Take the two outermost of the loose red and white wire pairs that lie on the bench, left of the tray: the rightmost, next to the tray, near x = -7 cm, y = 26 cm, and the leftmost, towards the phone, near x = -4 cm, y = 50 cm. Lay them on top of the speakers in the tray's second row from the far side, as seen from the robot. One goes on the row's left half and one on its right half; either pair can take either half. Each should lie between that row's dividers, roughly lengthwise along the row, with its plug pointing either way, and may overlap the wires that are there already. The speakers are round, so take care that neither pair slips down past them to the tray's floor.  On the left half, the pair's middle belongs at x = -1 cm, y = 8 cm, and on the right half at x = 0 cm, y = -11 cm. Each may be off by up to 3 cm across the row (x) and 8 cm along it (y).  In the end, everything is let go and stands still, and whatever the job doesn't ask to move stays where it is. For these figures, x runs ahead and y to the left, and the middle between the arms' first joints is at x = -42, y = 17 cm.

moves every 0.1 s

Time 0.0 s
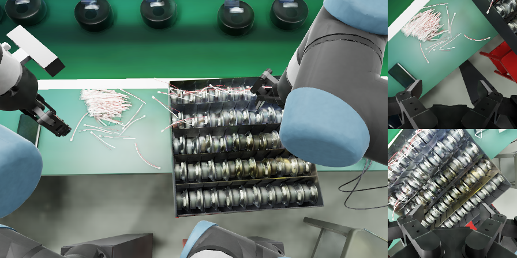C571 R543626298499600496575498434085 L429625298500600499576499435085

L494501506500497500500
L479503520500490500500
L457508537500481500500
L439512545500475500500
L434514540500476500500
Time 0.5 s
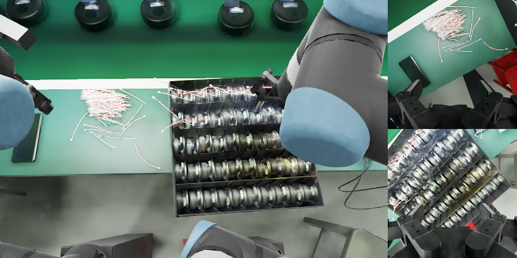C571 R543626298499600496575498434085 L413627310500600500589500454085

L449512526500482500500
L474507511500492500500
L493503503
hold
hold
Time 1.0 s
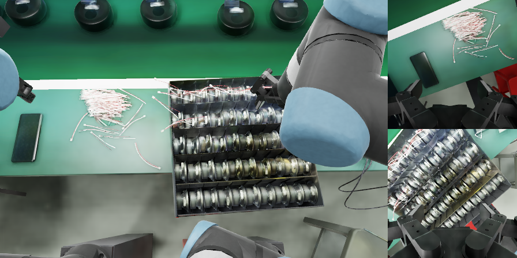C571 R543626298499600496576498434085 L403629315500600500593500464085

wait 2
R497502502500498500500
R489509508500491500500
R475519517500482500500
R460531523500472500500
R444541524501465500500
R430549521501459501500
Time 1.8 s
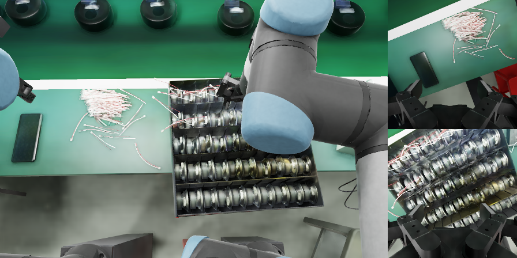C571 R527637306500600498594499466085 L403630315500600500593500464085

R418554513500455501500
R410558503500452501500
R405560489500451500500
R407559477501452500500
R413556466500456500500
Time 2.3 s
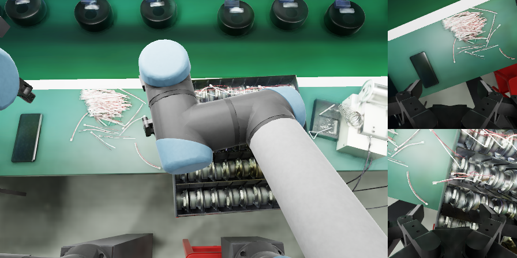C571 R486662303500600500592500540085 L403630315500600500593500464085

R425550460500460500500
R439543459500466500500
R456533464500474500500
R474522475499484500500
R489511487499493500500
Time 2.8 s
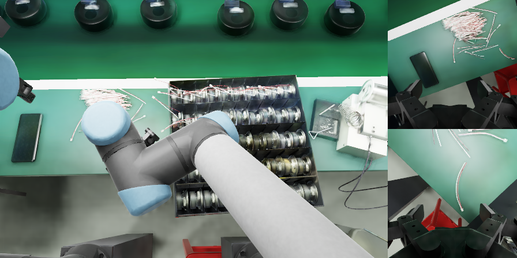C571 R464677289500600500567500574085 L403630315500600500593500464085

R498504495
R501502497
R501502497
R501502497
R501502498
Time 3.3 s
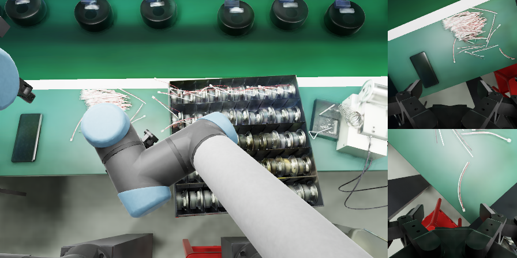C571 R463677288500600500566500575085 L403630315500600500593500464085

R500501498
R500501499
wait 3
R500514507
R500539518
R501550522
R502533514
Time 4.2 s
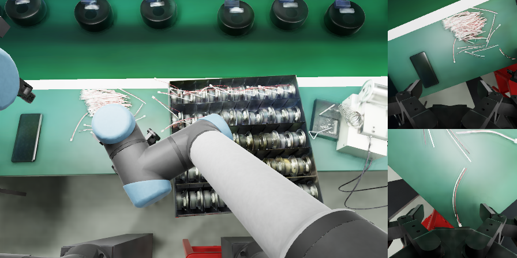C571 R463690293500600500566500575085 L403630315500600500593500464085

R501510504
hold
hold
hold
R501501500500500500460
R501502500500500500460
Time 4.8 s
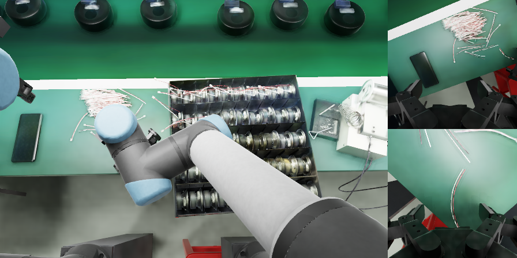C571 R464691293500600500566500575075 L403630315500600500593500464085

R501502500500500500460
R500502500500500500460
R500503500500500500466
R500503501500500500476
R500503500500500500491
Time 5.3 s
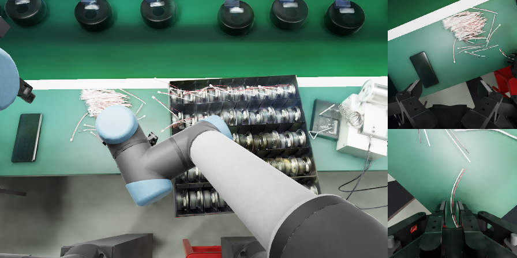C571 R464692293500600500566500575017 L403630315500600500593500464085

R500503500
R500503500
R500504501
R500503501
R500504500
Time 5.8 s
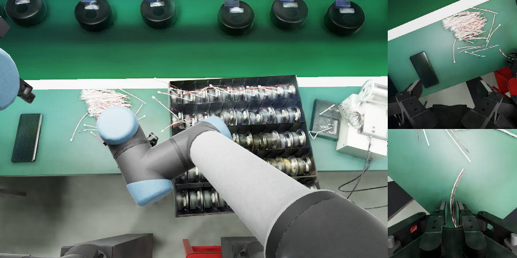C571 R464693293500600500566500575017 L403630315500600500593500464085

R500503500
R500503500
hold
hold
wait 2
R500500500500500500483
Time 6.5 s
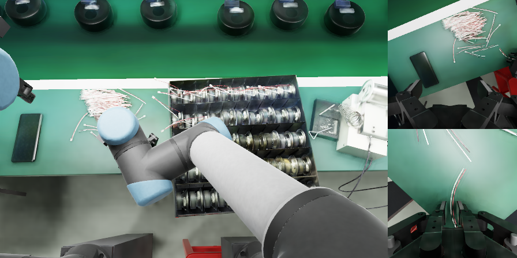C571 R464694293500600500566500575016 L403630315500600500593500464085

R500500500500500500483
R500500500500500500484
hold
hold
hold
R500494500
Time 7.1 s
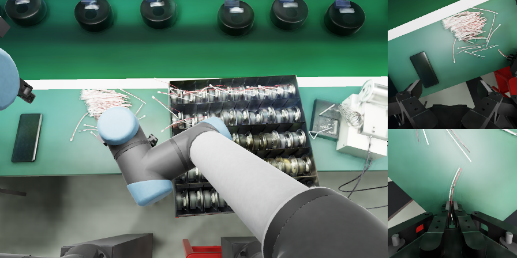C571 R464694293500600500566500575003 L403630315500600500593500464085

R500489500
R499490501
R499495501
R499498501
R499498501
R499498501
R499498501
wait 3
R502492502500504500497
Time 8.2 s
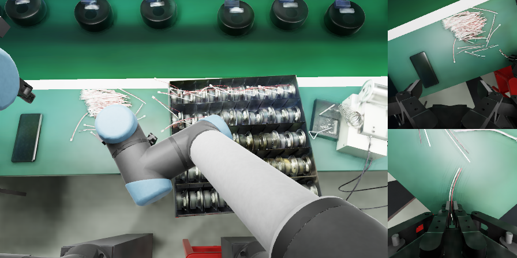C571 R464691293500600500566500575003 L403630315500600500593500464085

R509473506500513500497
R518448510500526500497
R526429509500535500497
R529423503500538500497
R528432497501534500497
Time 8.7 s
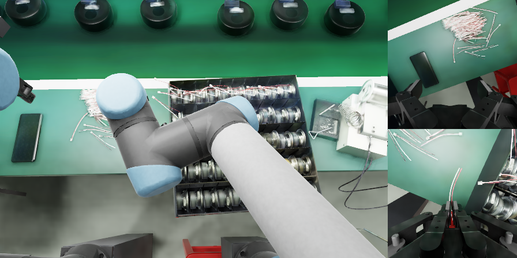C571 R473666296500600499592500539003 L403630315500600500593500464085

R520453496501524500497
R510478498500511500497
R503495500
hold
hold
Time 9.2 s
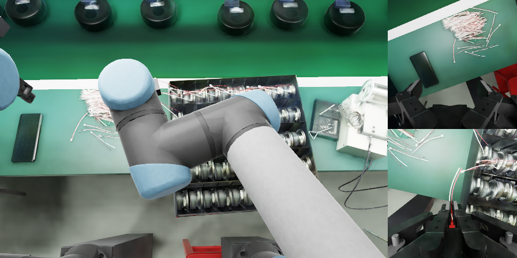C571 R476657295500600500597500525003 L403630315500600500593500464085

hold
R504501504500503500497
R513504512500511500497
R526507523500521500497
R540511533500532500497
R554514540500540500497
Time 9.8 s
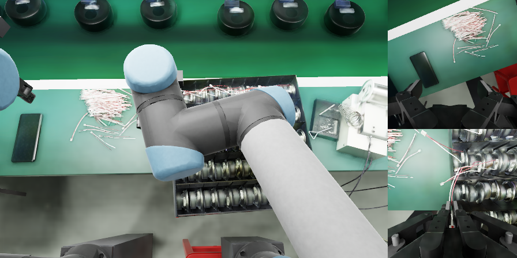C571 R487659304500600500600500496003 L403630315500600500593500464085

R567517542500547500497
R577518541500552500497
R584519536500555500497
R588520529499556500497
R589520521499554500497
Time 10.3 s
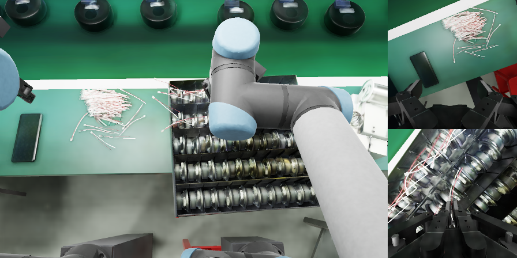C571 R522666323500600501564501423003 L403630315500600500593500464085

R586519513499551500497
R578517506500546500497
R566515501500539500497
R550511498500530500497
R531508497499518500497
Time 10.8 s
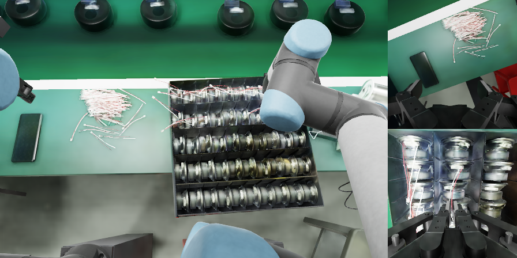C571 R553672326500600501507501400003 L403630315500600500593500464085

R513505498499508500497
R503503498
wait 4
R500503500
R500504500
R500504500
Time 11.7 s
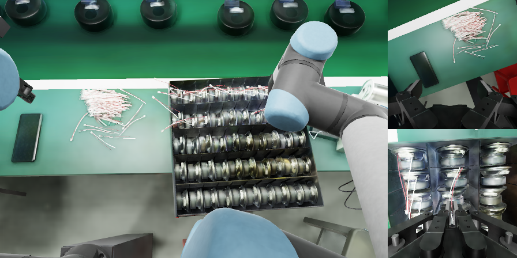C571 R555674326500600500502500400003 L403630315500600500593500464085

R499504499
R499504499
R499504499
R500503500
R500504500
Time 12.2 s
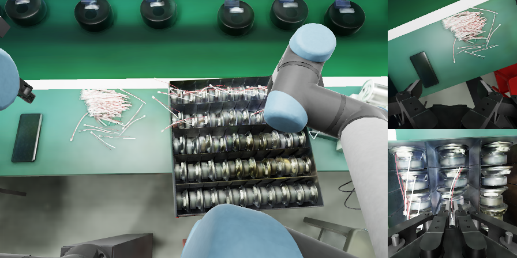C571 R555675326500600500502500400003 L403630315500600500593500464085

R500504500
R500504499
R500503499
R499504499
R500503500
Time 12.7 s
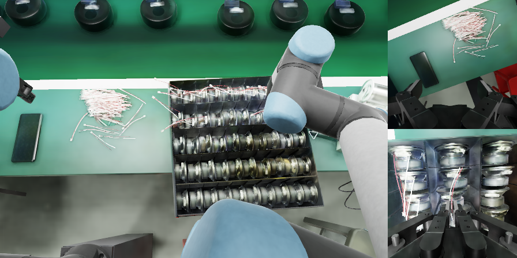C571 R555676326500600500502500400003 L403630315500600500593500464085

R500503500500500500514
R500502500500500500512
R500502500500500500512
R500501499
hold
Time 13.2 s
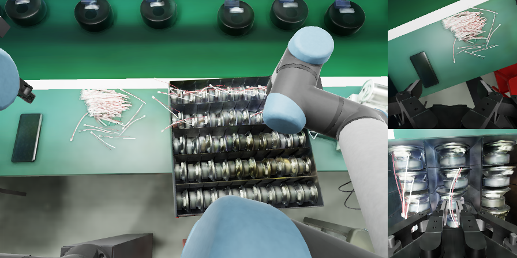C571 R555677326500600500502500400016 L403630315500600500593500464085

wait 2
R503493501
R513476501
R525452500
R533433497
R533425492
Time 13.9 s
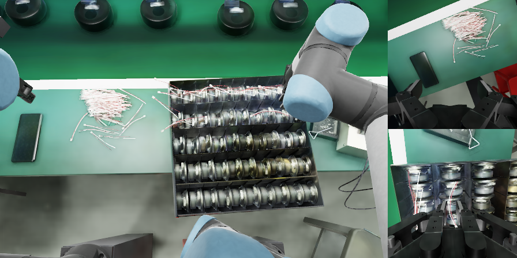C571 R563660325500600500502500400016 L403630315500600500593500464085

R527432488
R517452489
R507476495
R502492500
R501497501
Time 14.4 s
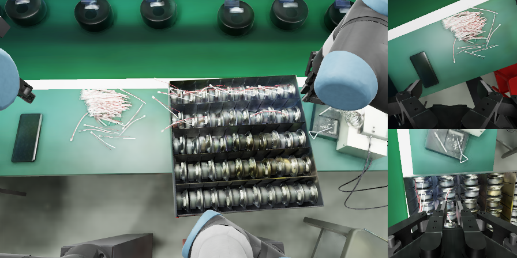C571 R569645322500600500502500400016 L403630315500600500593500464085

R501497501
R501497501
R501497501
R500498501
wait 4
L500505502
L502518509
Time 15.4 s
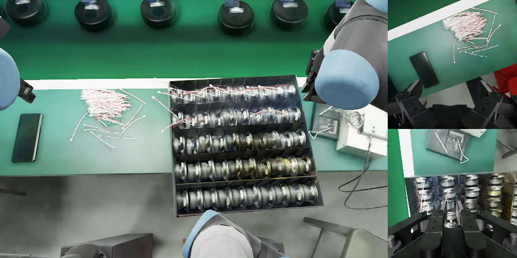C571 R569644323500600500502500400016 L403631315500600500593500464085

L505539516
L507558522
L509573521
L509582518
L509585511
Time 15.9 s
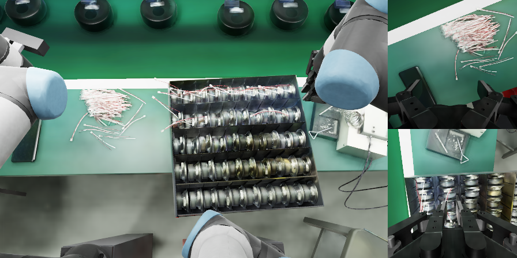C571 R569644323500600500502500400016 L406660324500600500593500464085

L508583504
L508575496
L506564491
L505548490
L503530493
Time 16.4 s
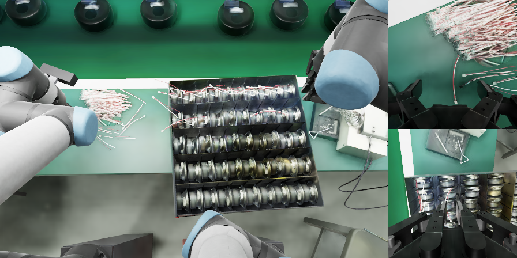C571 R569644323500600500502500400016 L408689323500600500593500464085

L502514496
L501504498
L501501499
hold
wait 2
L501502499500500500460
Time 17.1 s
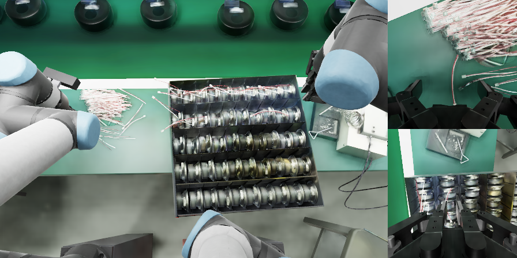C571 R569644323500600500502500400016 L408691322500600500593500464085

L500503499500500500460
L500502499500500500460
L500502500500500500460
L500502499500500500463
L500503500500500500474
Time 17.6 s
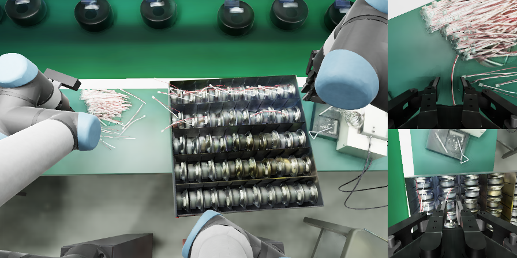C571 R569644323500600500502500400016 L408692322500600500593500464025

L500503499500500500487
L500503500
L500503500
L500503501
L500503500
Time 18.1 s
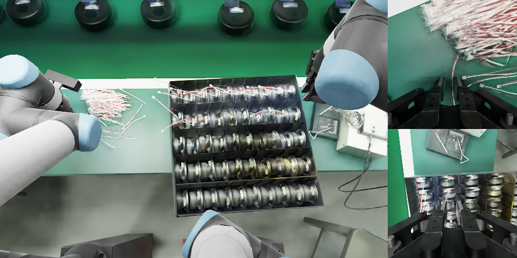C571 R569644323500600500502500400016 L408693322500600500593500464018

L500503500
L500503500
L500502500
hold
hold
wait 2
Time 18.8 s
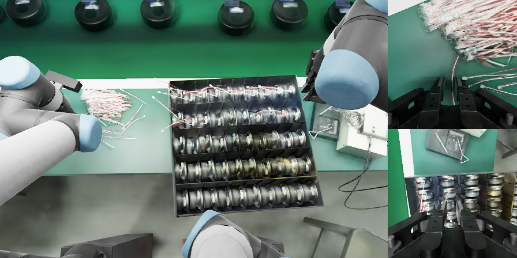C571 R569644323500600500502500400016 L408694322500600500593500464018

L500500500500500500482
L500500500500500500482
L500500500500500500483
hold
hold
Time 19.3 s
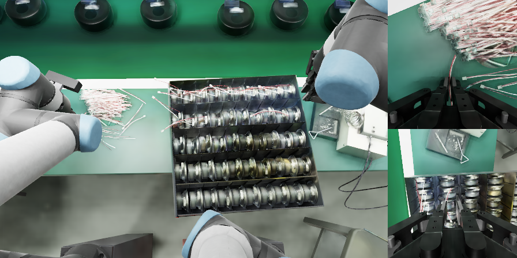C571 R569644323500600500502500400016 L408694322500600500593500464004

hold
L500495500
L500489500
L500490501
L500494502
L500498502
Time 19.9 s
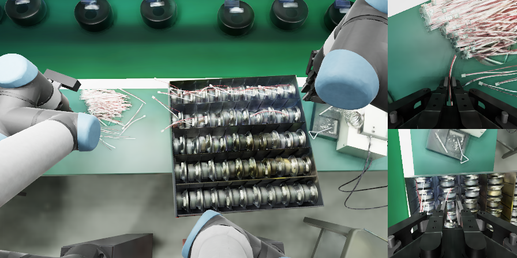C571 R569644323500600500502500400016 L408691321500600500593500464004

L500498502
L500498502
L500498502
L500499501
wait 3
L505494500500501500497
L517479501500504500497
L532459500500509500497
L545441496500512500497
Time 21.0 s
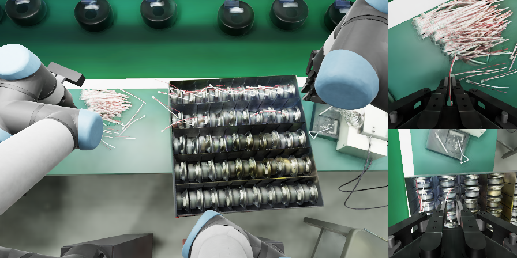C571 R569644323500600500502500400016 L415682322500600500591500458004

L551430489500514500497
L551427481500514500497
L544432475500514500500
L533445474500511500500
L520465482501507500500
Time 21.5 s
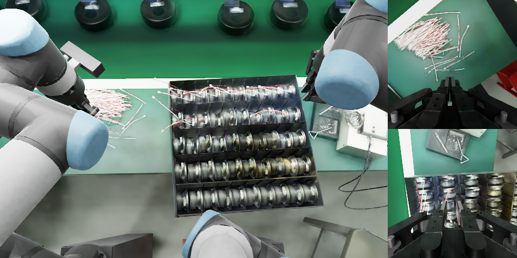C571 R569644323500600500502500400016 L435653313500600499581499441001

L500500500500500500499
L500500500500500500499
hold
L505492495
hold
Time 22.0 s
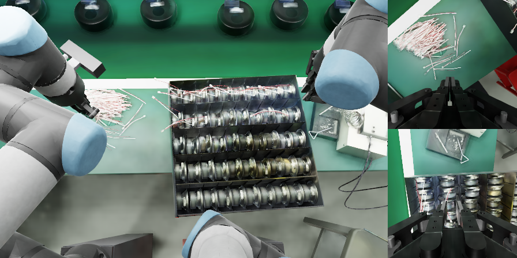C571 R569644323500600500502500400016 L435651312500600500580500440001

hold
L497509501500498500499
L488532504500495500499
L475559505500490500499
L463578500500487500499
L457581491499485501499
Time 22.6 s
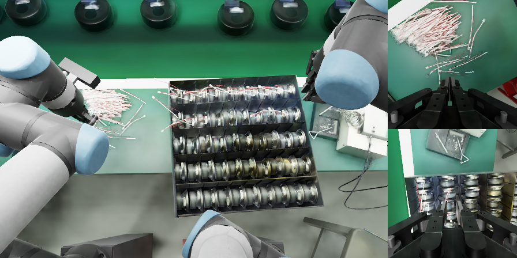C571 R569644323500600500502500400016 L426672313501600501587500450001

L460570484499487501499
L471547485499490501499
L486522491500495500499
L495507496
L499502498
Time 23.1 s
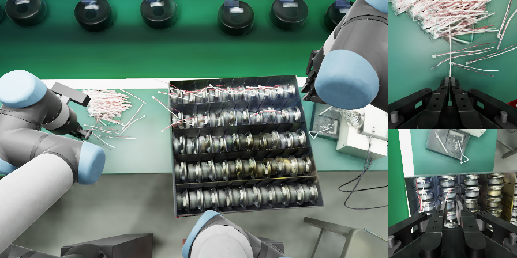C571 R569644323500600500502500400016 L417687309500600501592500460001

L499502498
L499502498
L499502498
hold
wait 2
L500502501500500500517
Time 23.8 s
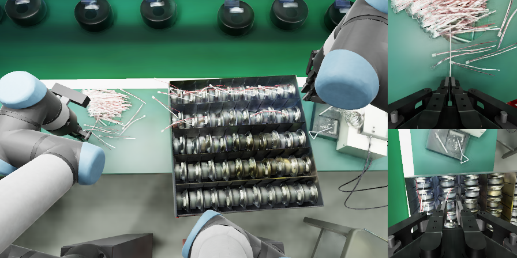C571 R569644323500600500502500400016 L417687309500600500592500460001

L501504502500500500517
L501505502500501500517
L501505501500501500505
L500504500
L500504500
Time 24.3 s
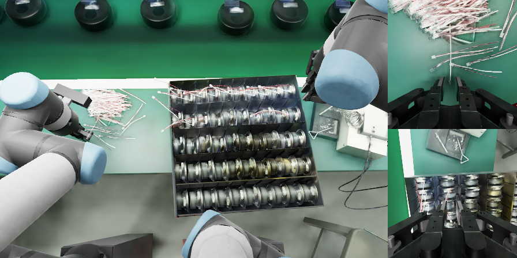C571 R569644323500600500502500400016 L417689309500600500591500459018

L500504500
L501504500
L501503500
L501503500
L500503500
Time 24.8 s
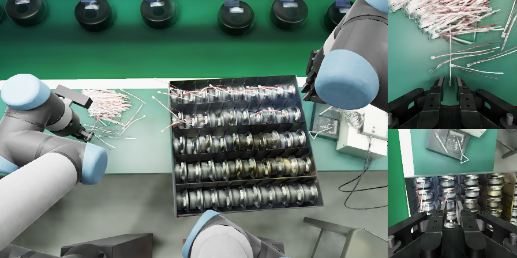C571 R569644323500600500502500400016 L417691309500600500591500459018

L500503500
L500503500
L501503500
L501503500
L501503500
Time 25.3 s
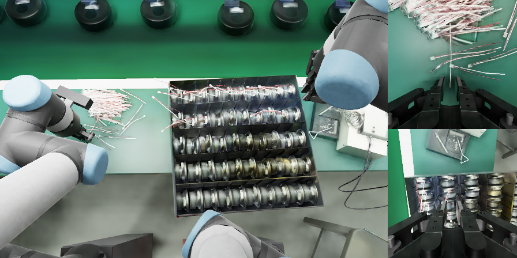C571 R569644323500600500502500400016 L417692309500600500591500459018

L500503499
L500503499
L501502500
hold
hold
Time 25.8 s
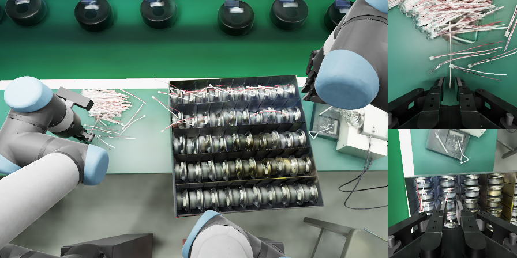C571 R569644323500600500502500400016 L417693309500600500591500459018

hold
hold
L501500500500500500482
L500500500500500500482
L500500500500500500482
hold
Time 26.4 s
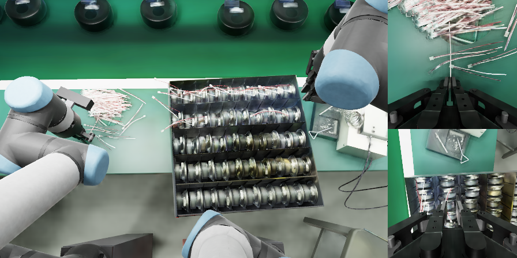C571 R569644323500600500502500400016 L417693309500600500591500459004

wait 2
L500499499499500500497
L499499499498500501497
L499499498
L499498498498500501497
L499498497497500501497
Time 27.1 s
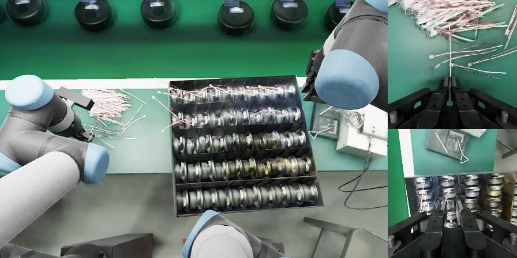C571 R569644323500600500502500400016 L417693308499600498591500459003

L499498497497500502497
L499498498497500502497
L499498498
L499498499
hold
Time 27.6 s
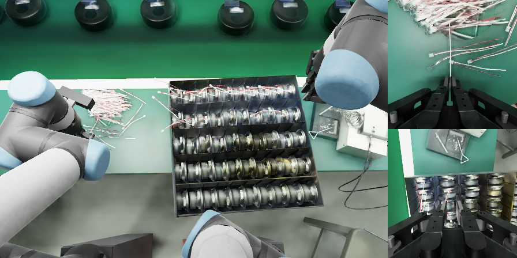C571 R569644323500600500502500400016 L417692307497600494591500459003

hold
hold
L499497500497500501497
L499495499495500502497
L498495498494500503497
L498497497496500503497
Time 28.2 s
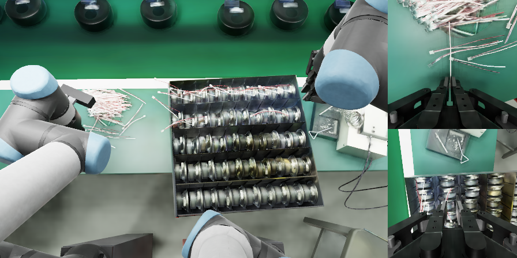C571 R569644323500600500502500400016 L416691307495599488591500459003

L498498497497500502497
L499498497497500501497
L499498497
L500499498498500501497
L499495497504500498497
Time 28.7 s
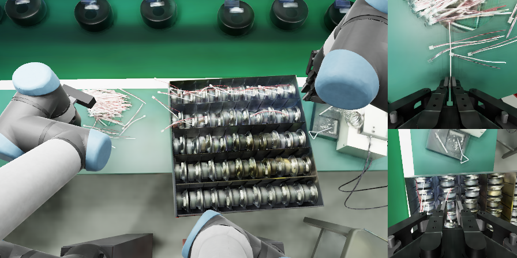C571 R569644323500600500502500400016 L416690305493599485591500459003

L498491496508500496497
L498492496508500496497
L499497498503499498497
hold
hold
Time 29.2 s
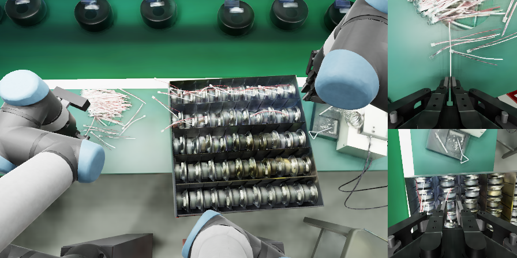C571 R569644323500600500502500400016 L415688304497600492592500460003

hold
hold
L493501499503501506497
L487502499505501511497
L486501499506501512497
L487501500505501511497
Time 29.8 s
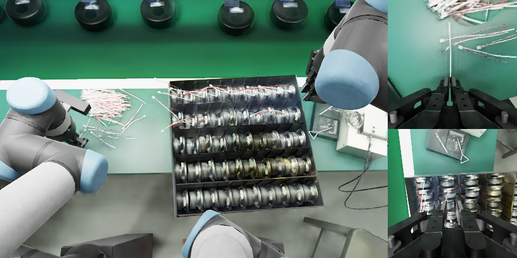C571 R569644323500600500502500400016 L412688304487599497591511459003

L487501500506502512497
L486502500506502513497
L492501499504501508497
L493501499503501506497
L493500500504501506497
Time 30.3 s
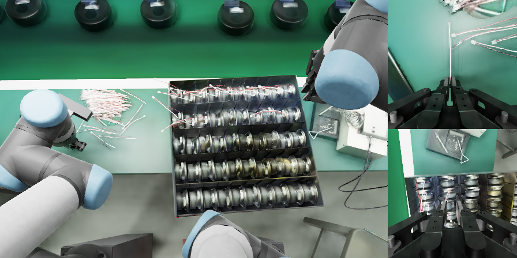C571 R569644323500600500502500400016 L406689303471596504587528459003

L490501500504501509497
L491500500504501508497
L493501499503501506497
L494501499503501505497
L495501499503500506497
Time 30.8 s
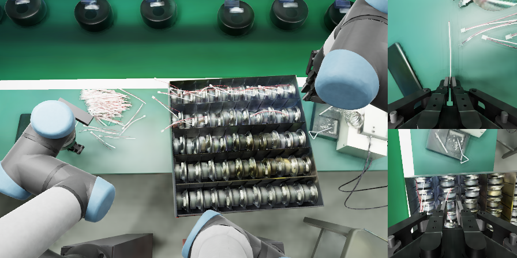C571 R569644323500600500502500400016 L403689303462592509583538459003

L494500500503500506497
L495500500502501505497
L495501500502501504497
L496501499502501504497
L496501499502500504497
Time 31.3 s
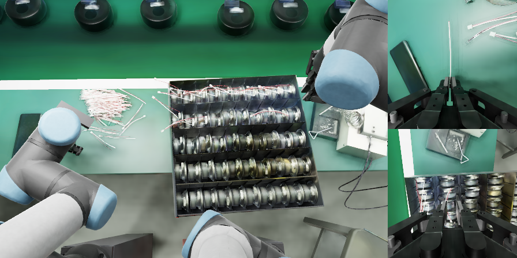C571 R569644323500600500502500400016 L400689303454588513579547461003

L496501499501501504497
L497501500501501503497
L498502499
L500503500
L500503499
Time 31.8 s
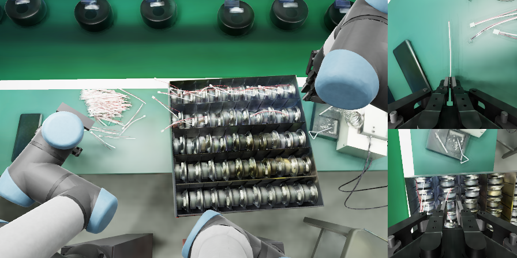C571 R569644323500600500502500400016 L399690303452587514578549461003

L500503500
L500503499
L500504500
L500504499
L500504500
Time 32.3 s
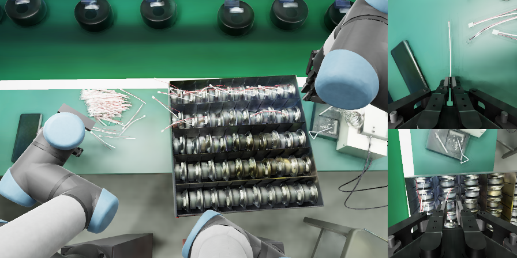C571 R569644323500600500502500400016 L400691303452587514578549461003

L500503499
L500503500
L499501499500500501514
L499501500500500501509
L500500500500500501509
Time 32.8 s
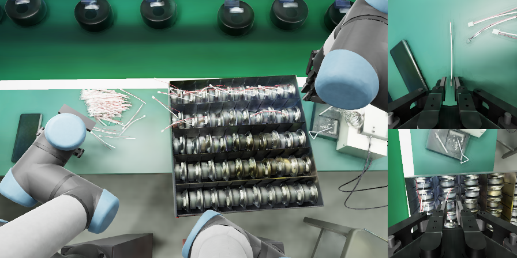C571 R569644323500600500502500400016 L399692303451586514577550461013

hold
hold
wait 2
L500500500498498492500
L499501500496496485500
L499501501495495479500
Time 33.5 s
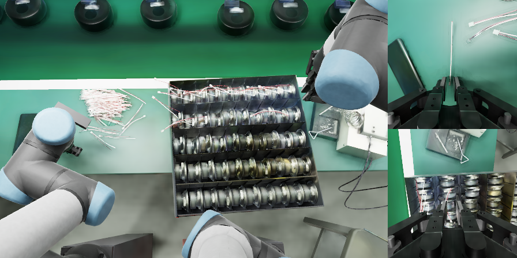C571 R569644323500600500502500400016 L399692303461592510584540462012

L499500501495495480500
L499500502495495480500
L499500502495495480500
L499500502496495479500
L499500501496495479500
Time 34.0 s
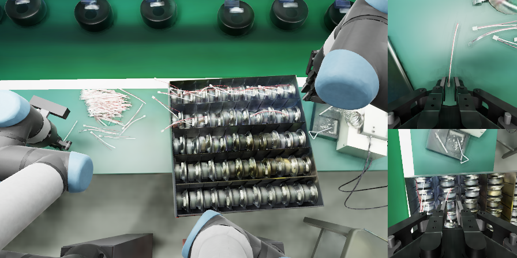C571 R569644323500600500502500400016 L399692303492600502594508467012

L500500500497497487506
L501501500498499495506
L503501500500500500505
L503501500
L503501499
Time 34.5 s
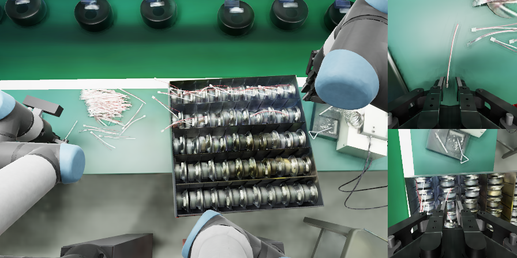C571 R569644323500600500502500400016 L400693303500600500595500469018

L503500499
L503500499
L503500499
L502501498
L502500499
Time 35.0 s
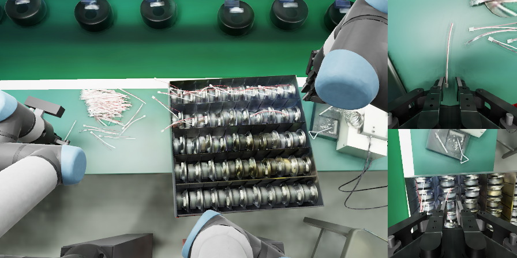C571 R569644323500600500502500400016 L400693303500600500595500469018

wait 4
L499501500
hold
L498502500
L497501500
L497502500
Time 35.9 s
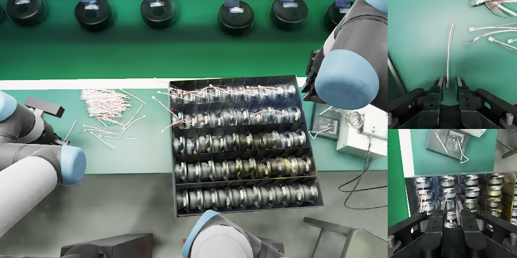C571 R569644323500600500502500400016 L400693303500600501595500469018

L497502501
L497502501
L498501500
hold
hold
hold
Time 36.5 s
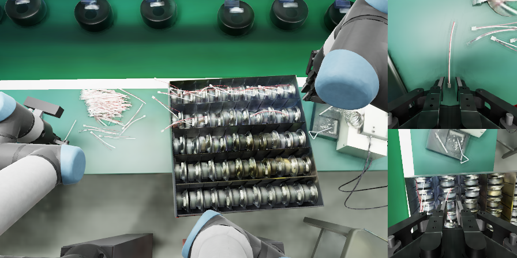C571 R569644323500600500502500400016 L400694303500600500595500469018

L499500501500500500482
L499500501500500500482
L500500501500500500483
L500500500500500500495
L500500500500500500495
L500500500500500500495
L500494500
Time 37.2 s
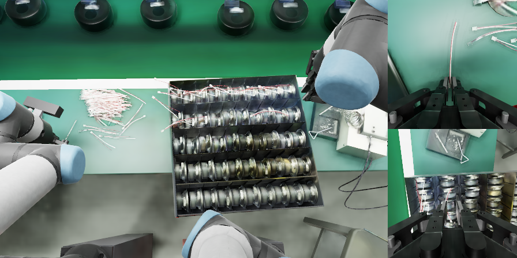C571 R569644323500600500502500400016 L399694303500600500595500469005

L500488500
L500483500
L500485501
L500490501
L500496501
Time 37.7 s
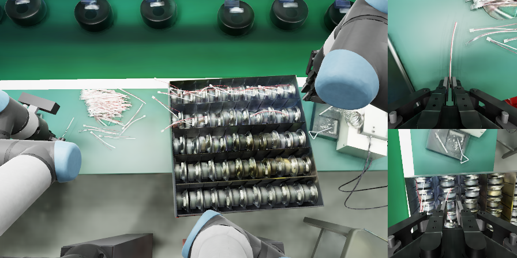C571 R569644323500600500502500400016 L399688303500600500595500469005

hold
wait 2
L507494506500502500495
L528482521500508500495
L559463538500517500495
L589445547500524500495
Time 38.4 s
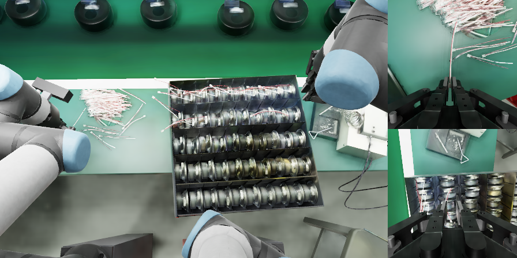C571 R569644323500600500502500400016 L412680312500600500590500457005

L609432541500528500495
L618425526500529500495
L612426508500527500495
L592437496500523500495
L560458492500515500495
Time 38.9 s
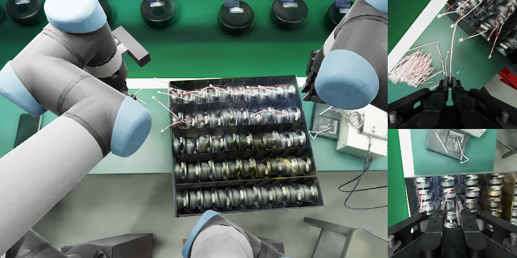C571 R569644323500600500502500400016 L459650322500600499566500425005

L527480494501507500495
L507494498
hold
hold
hold
L510506502501504501495
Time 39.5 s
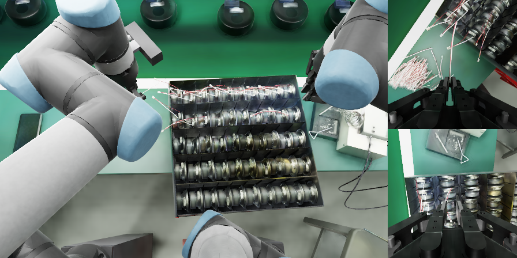C571 R569644323500600500502500400016 L463647321500600500563500422005

L536520507504512504495
L569539509509523508495
L595553505513531510495
L604558494514534510495
L593552485512530509495
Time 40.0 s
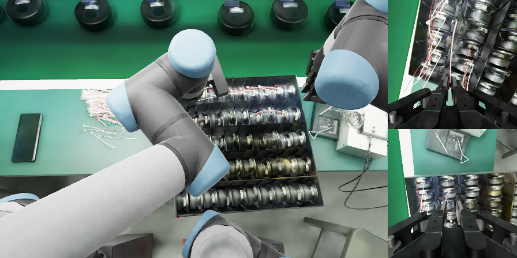C571 R569644323500600500502500400016 L498665324491598518527520406005

L563536484509521506495
L528518491504510503495
L506506497501503501495
L498503499
L499502499
L499502499
L499502500
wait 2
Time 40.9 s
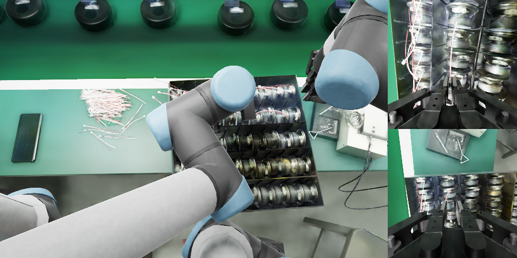C571 R569644323500600500502500400016 L510671321490596525513526404005

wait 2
L499502500
L499504500
L499505500500499500495
L500505500
L500504500
L500504500
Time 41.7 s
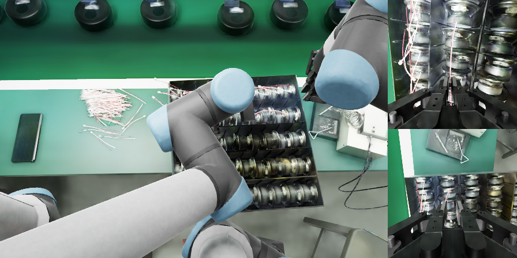C571 R569644323500600500502500400016 L509673321490596525514526404005

L500503500
L499503500
L499503500500499500495
L500503500
L500503500
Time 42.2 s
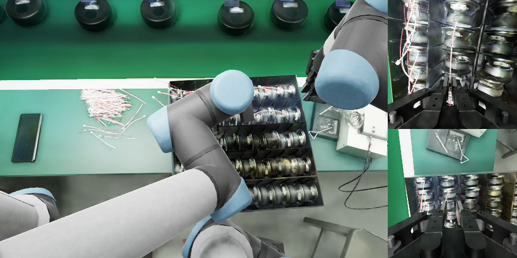C571 R569644323500600500502500400016 L509675321490596525515526405005

L500503500
L500503500
L500503500500499500495
L500502500
L500502500
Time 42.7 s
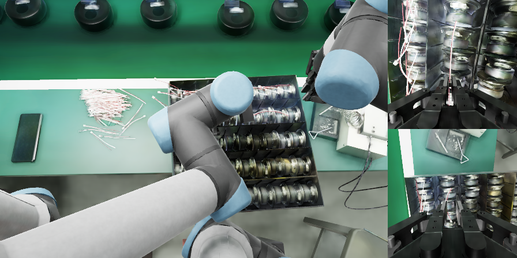C571 R569644323500600500502500400016 L509676321490596524515526405005

L500501500500499500514
L500501500500499500510
L500500500500499500510
hold
hold
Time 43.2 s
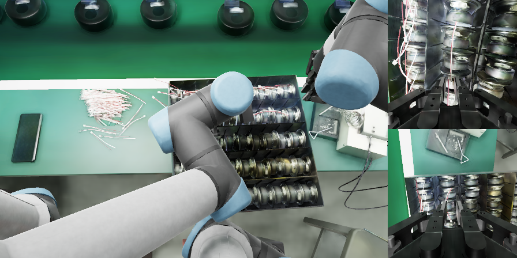C571 R569644323500600500502500400016 L509676321489596524516526405015

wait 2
L501493501498500499500
L502475501492500498500
L502451501486500495500
L500431500482500493500
L496428498483499492500
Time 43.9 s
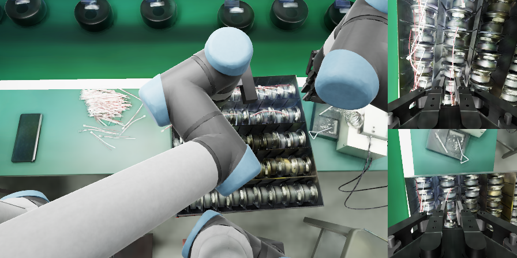C571 R569644323500600500502500400016 L509659321495600507517508402015

L495444498488499493500
L497472498495499496500
L499491500
L500497500
L500497500
L500497500
L500497500
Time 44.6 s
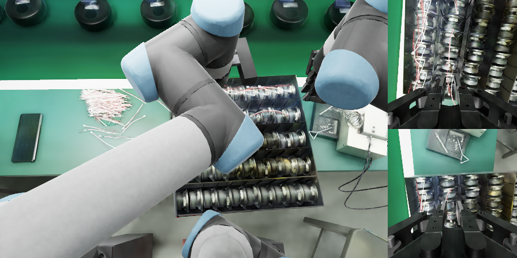C571 R569644323500600500502500400016 L508649320499600500519500402015

L500498500
hold
R500500500500500500540 L500498500500501500540
R500500500500500500540 L500497500500500500540
R500500500500500500540 L500498500500500500540
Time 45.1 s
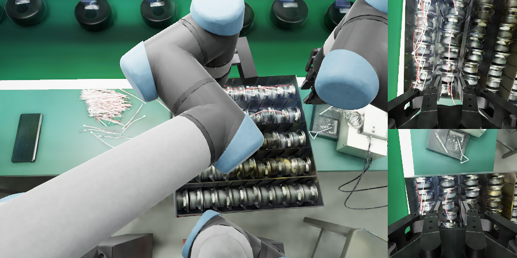C571 R569644323500600500502500400037 L508648320500600500518500402033

R500500500500500500540 L500499500500500500540
R500500500500500500540 L500500500500500500540
R500500500500500500529 L500500500500500500534
R500500500500500500516 L500500500500500500523
L500500500500500500511
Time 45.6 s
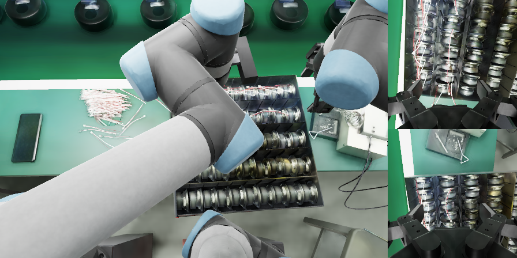C571 R569644323500600500502500400085 L508648320500600500518500402084

hold
hold
hold
hold
hold
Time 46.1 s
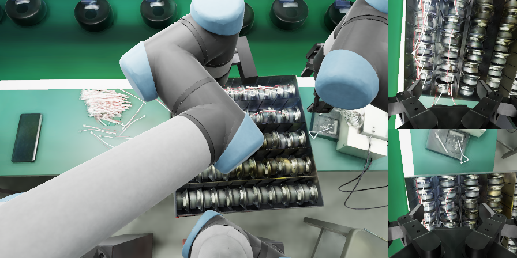C571 R569644323500600500502500400085 L508648320500600500518500402084

hold
hold
hold
hold
hold
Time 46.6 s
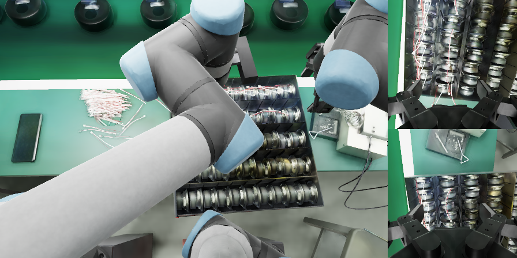C571 R569644323500600500502500400085 L508648320500600500518500402084

hold
hold
hold
hold
hold
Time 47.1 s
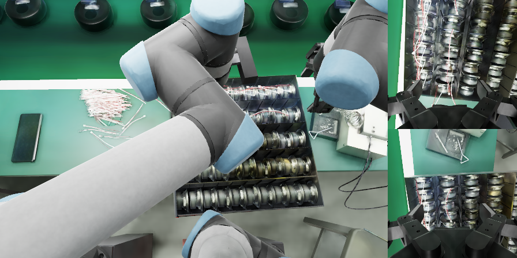C571 R569644323500600500502500400085 L508648320500600500518500402084

done
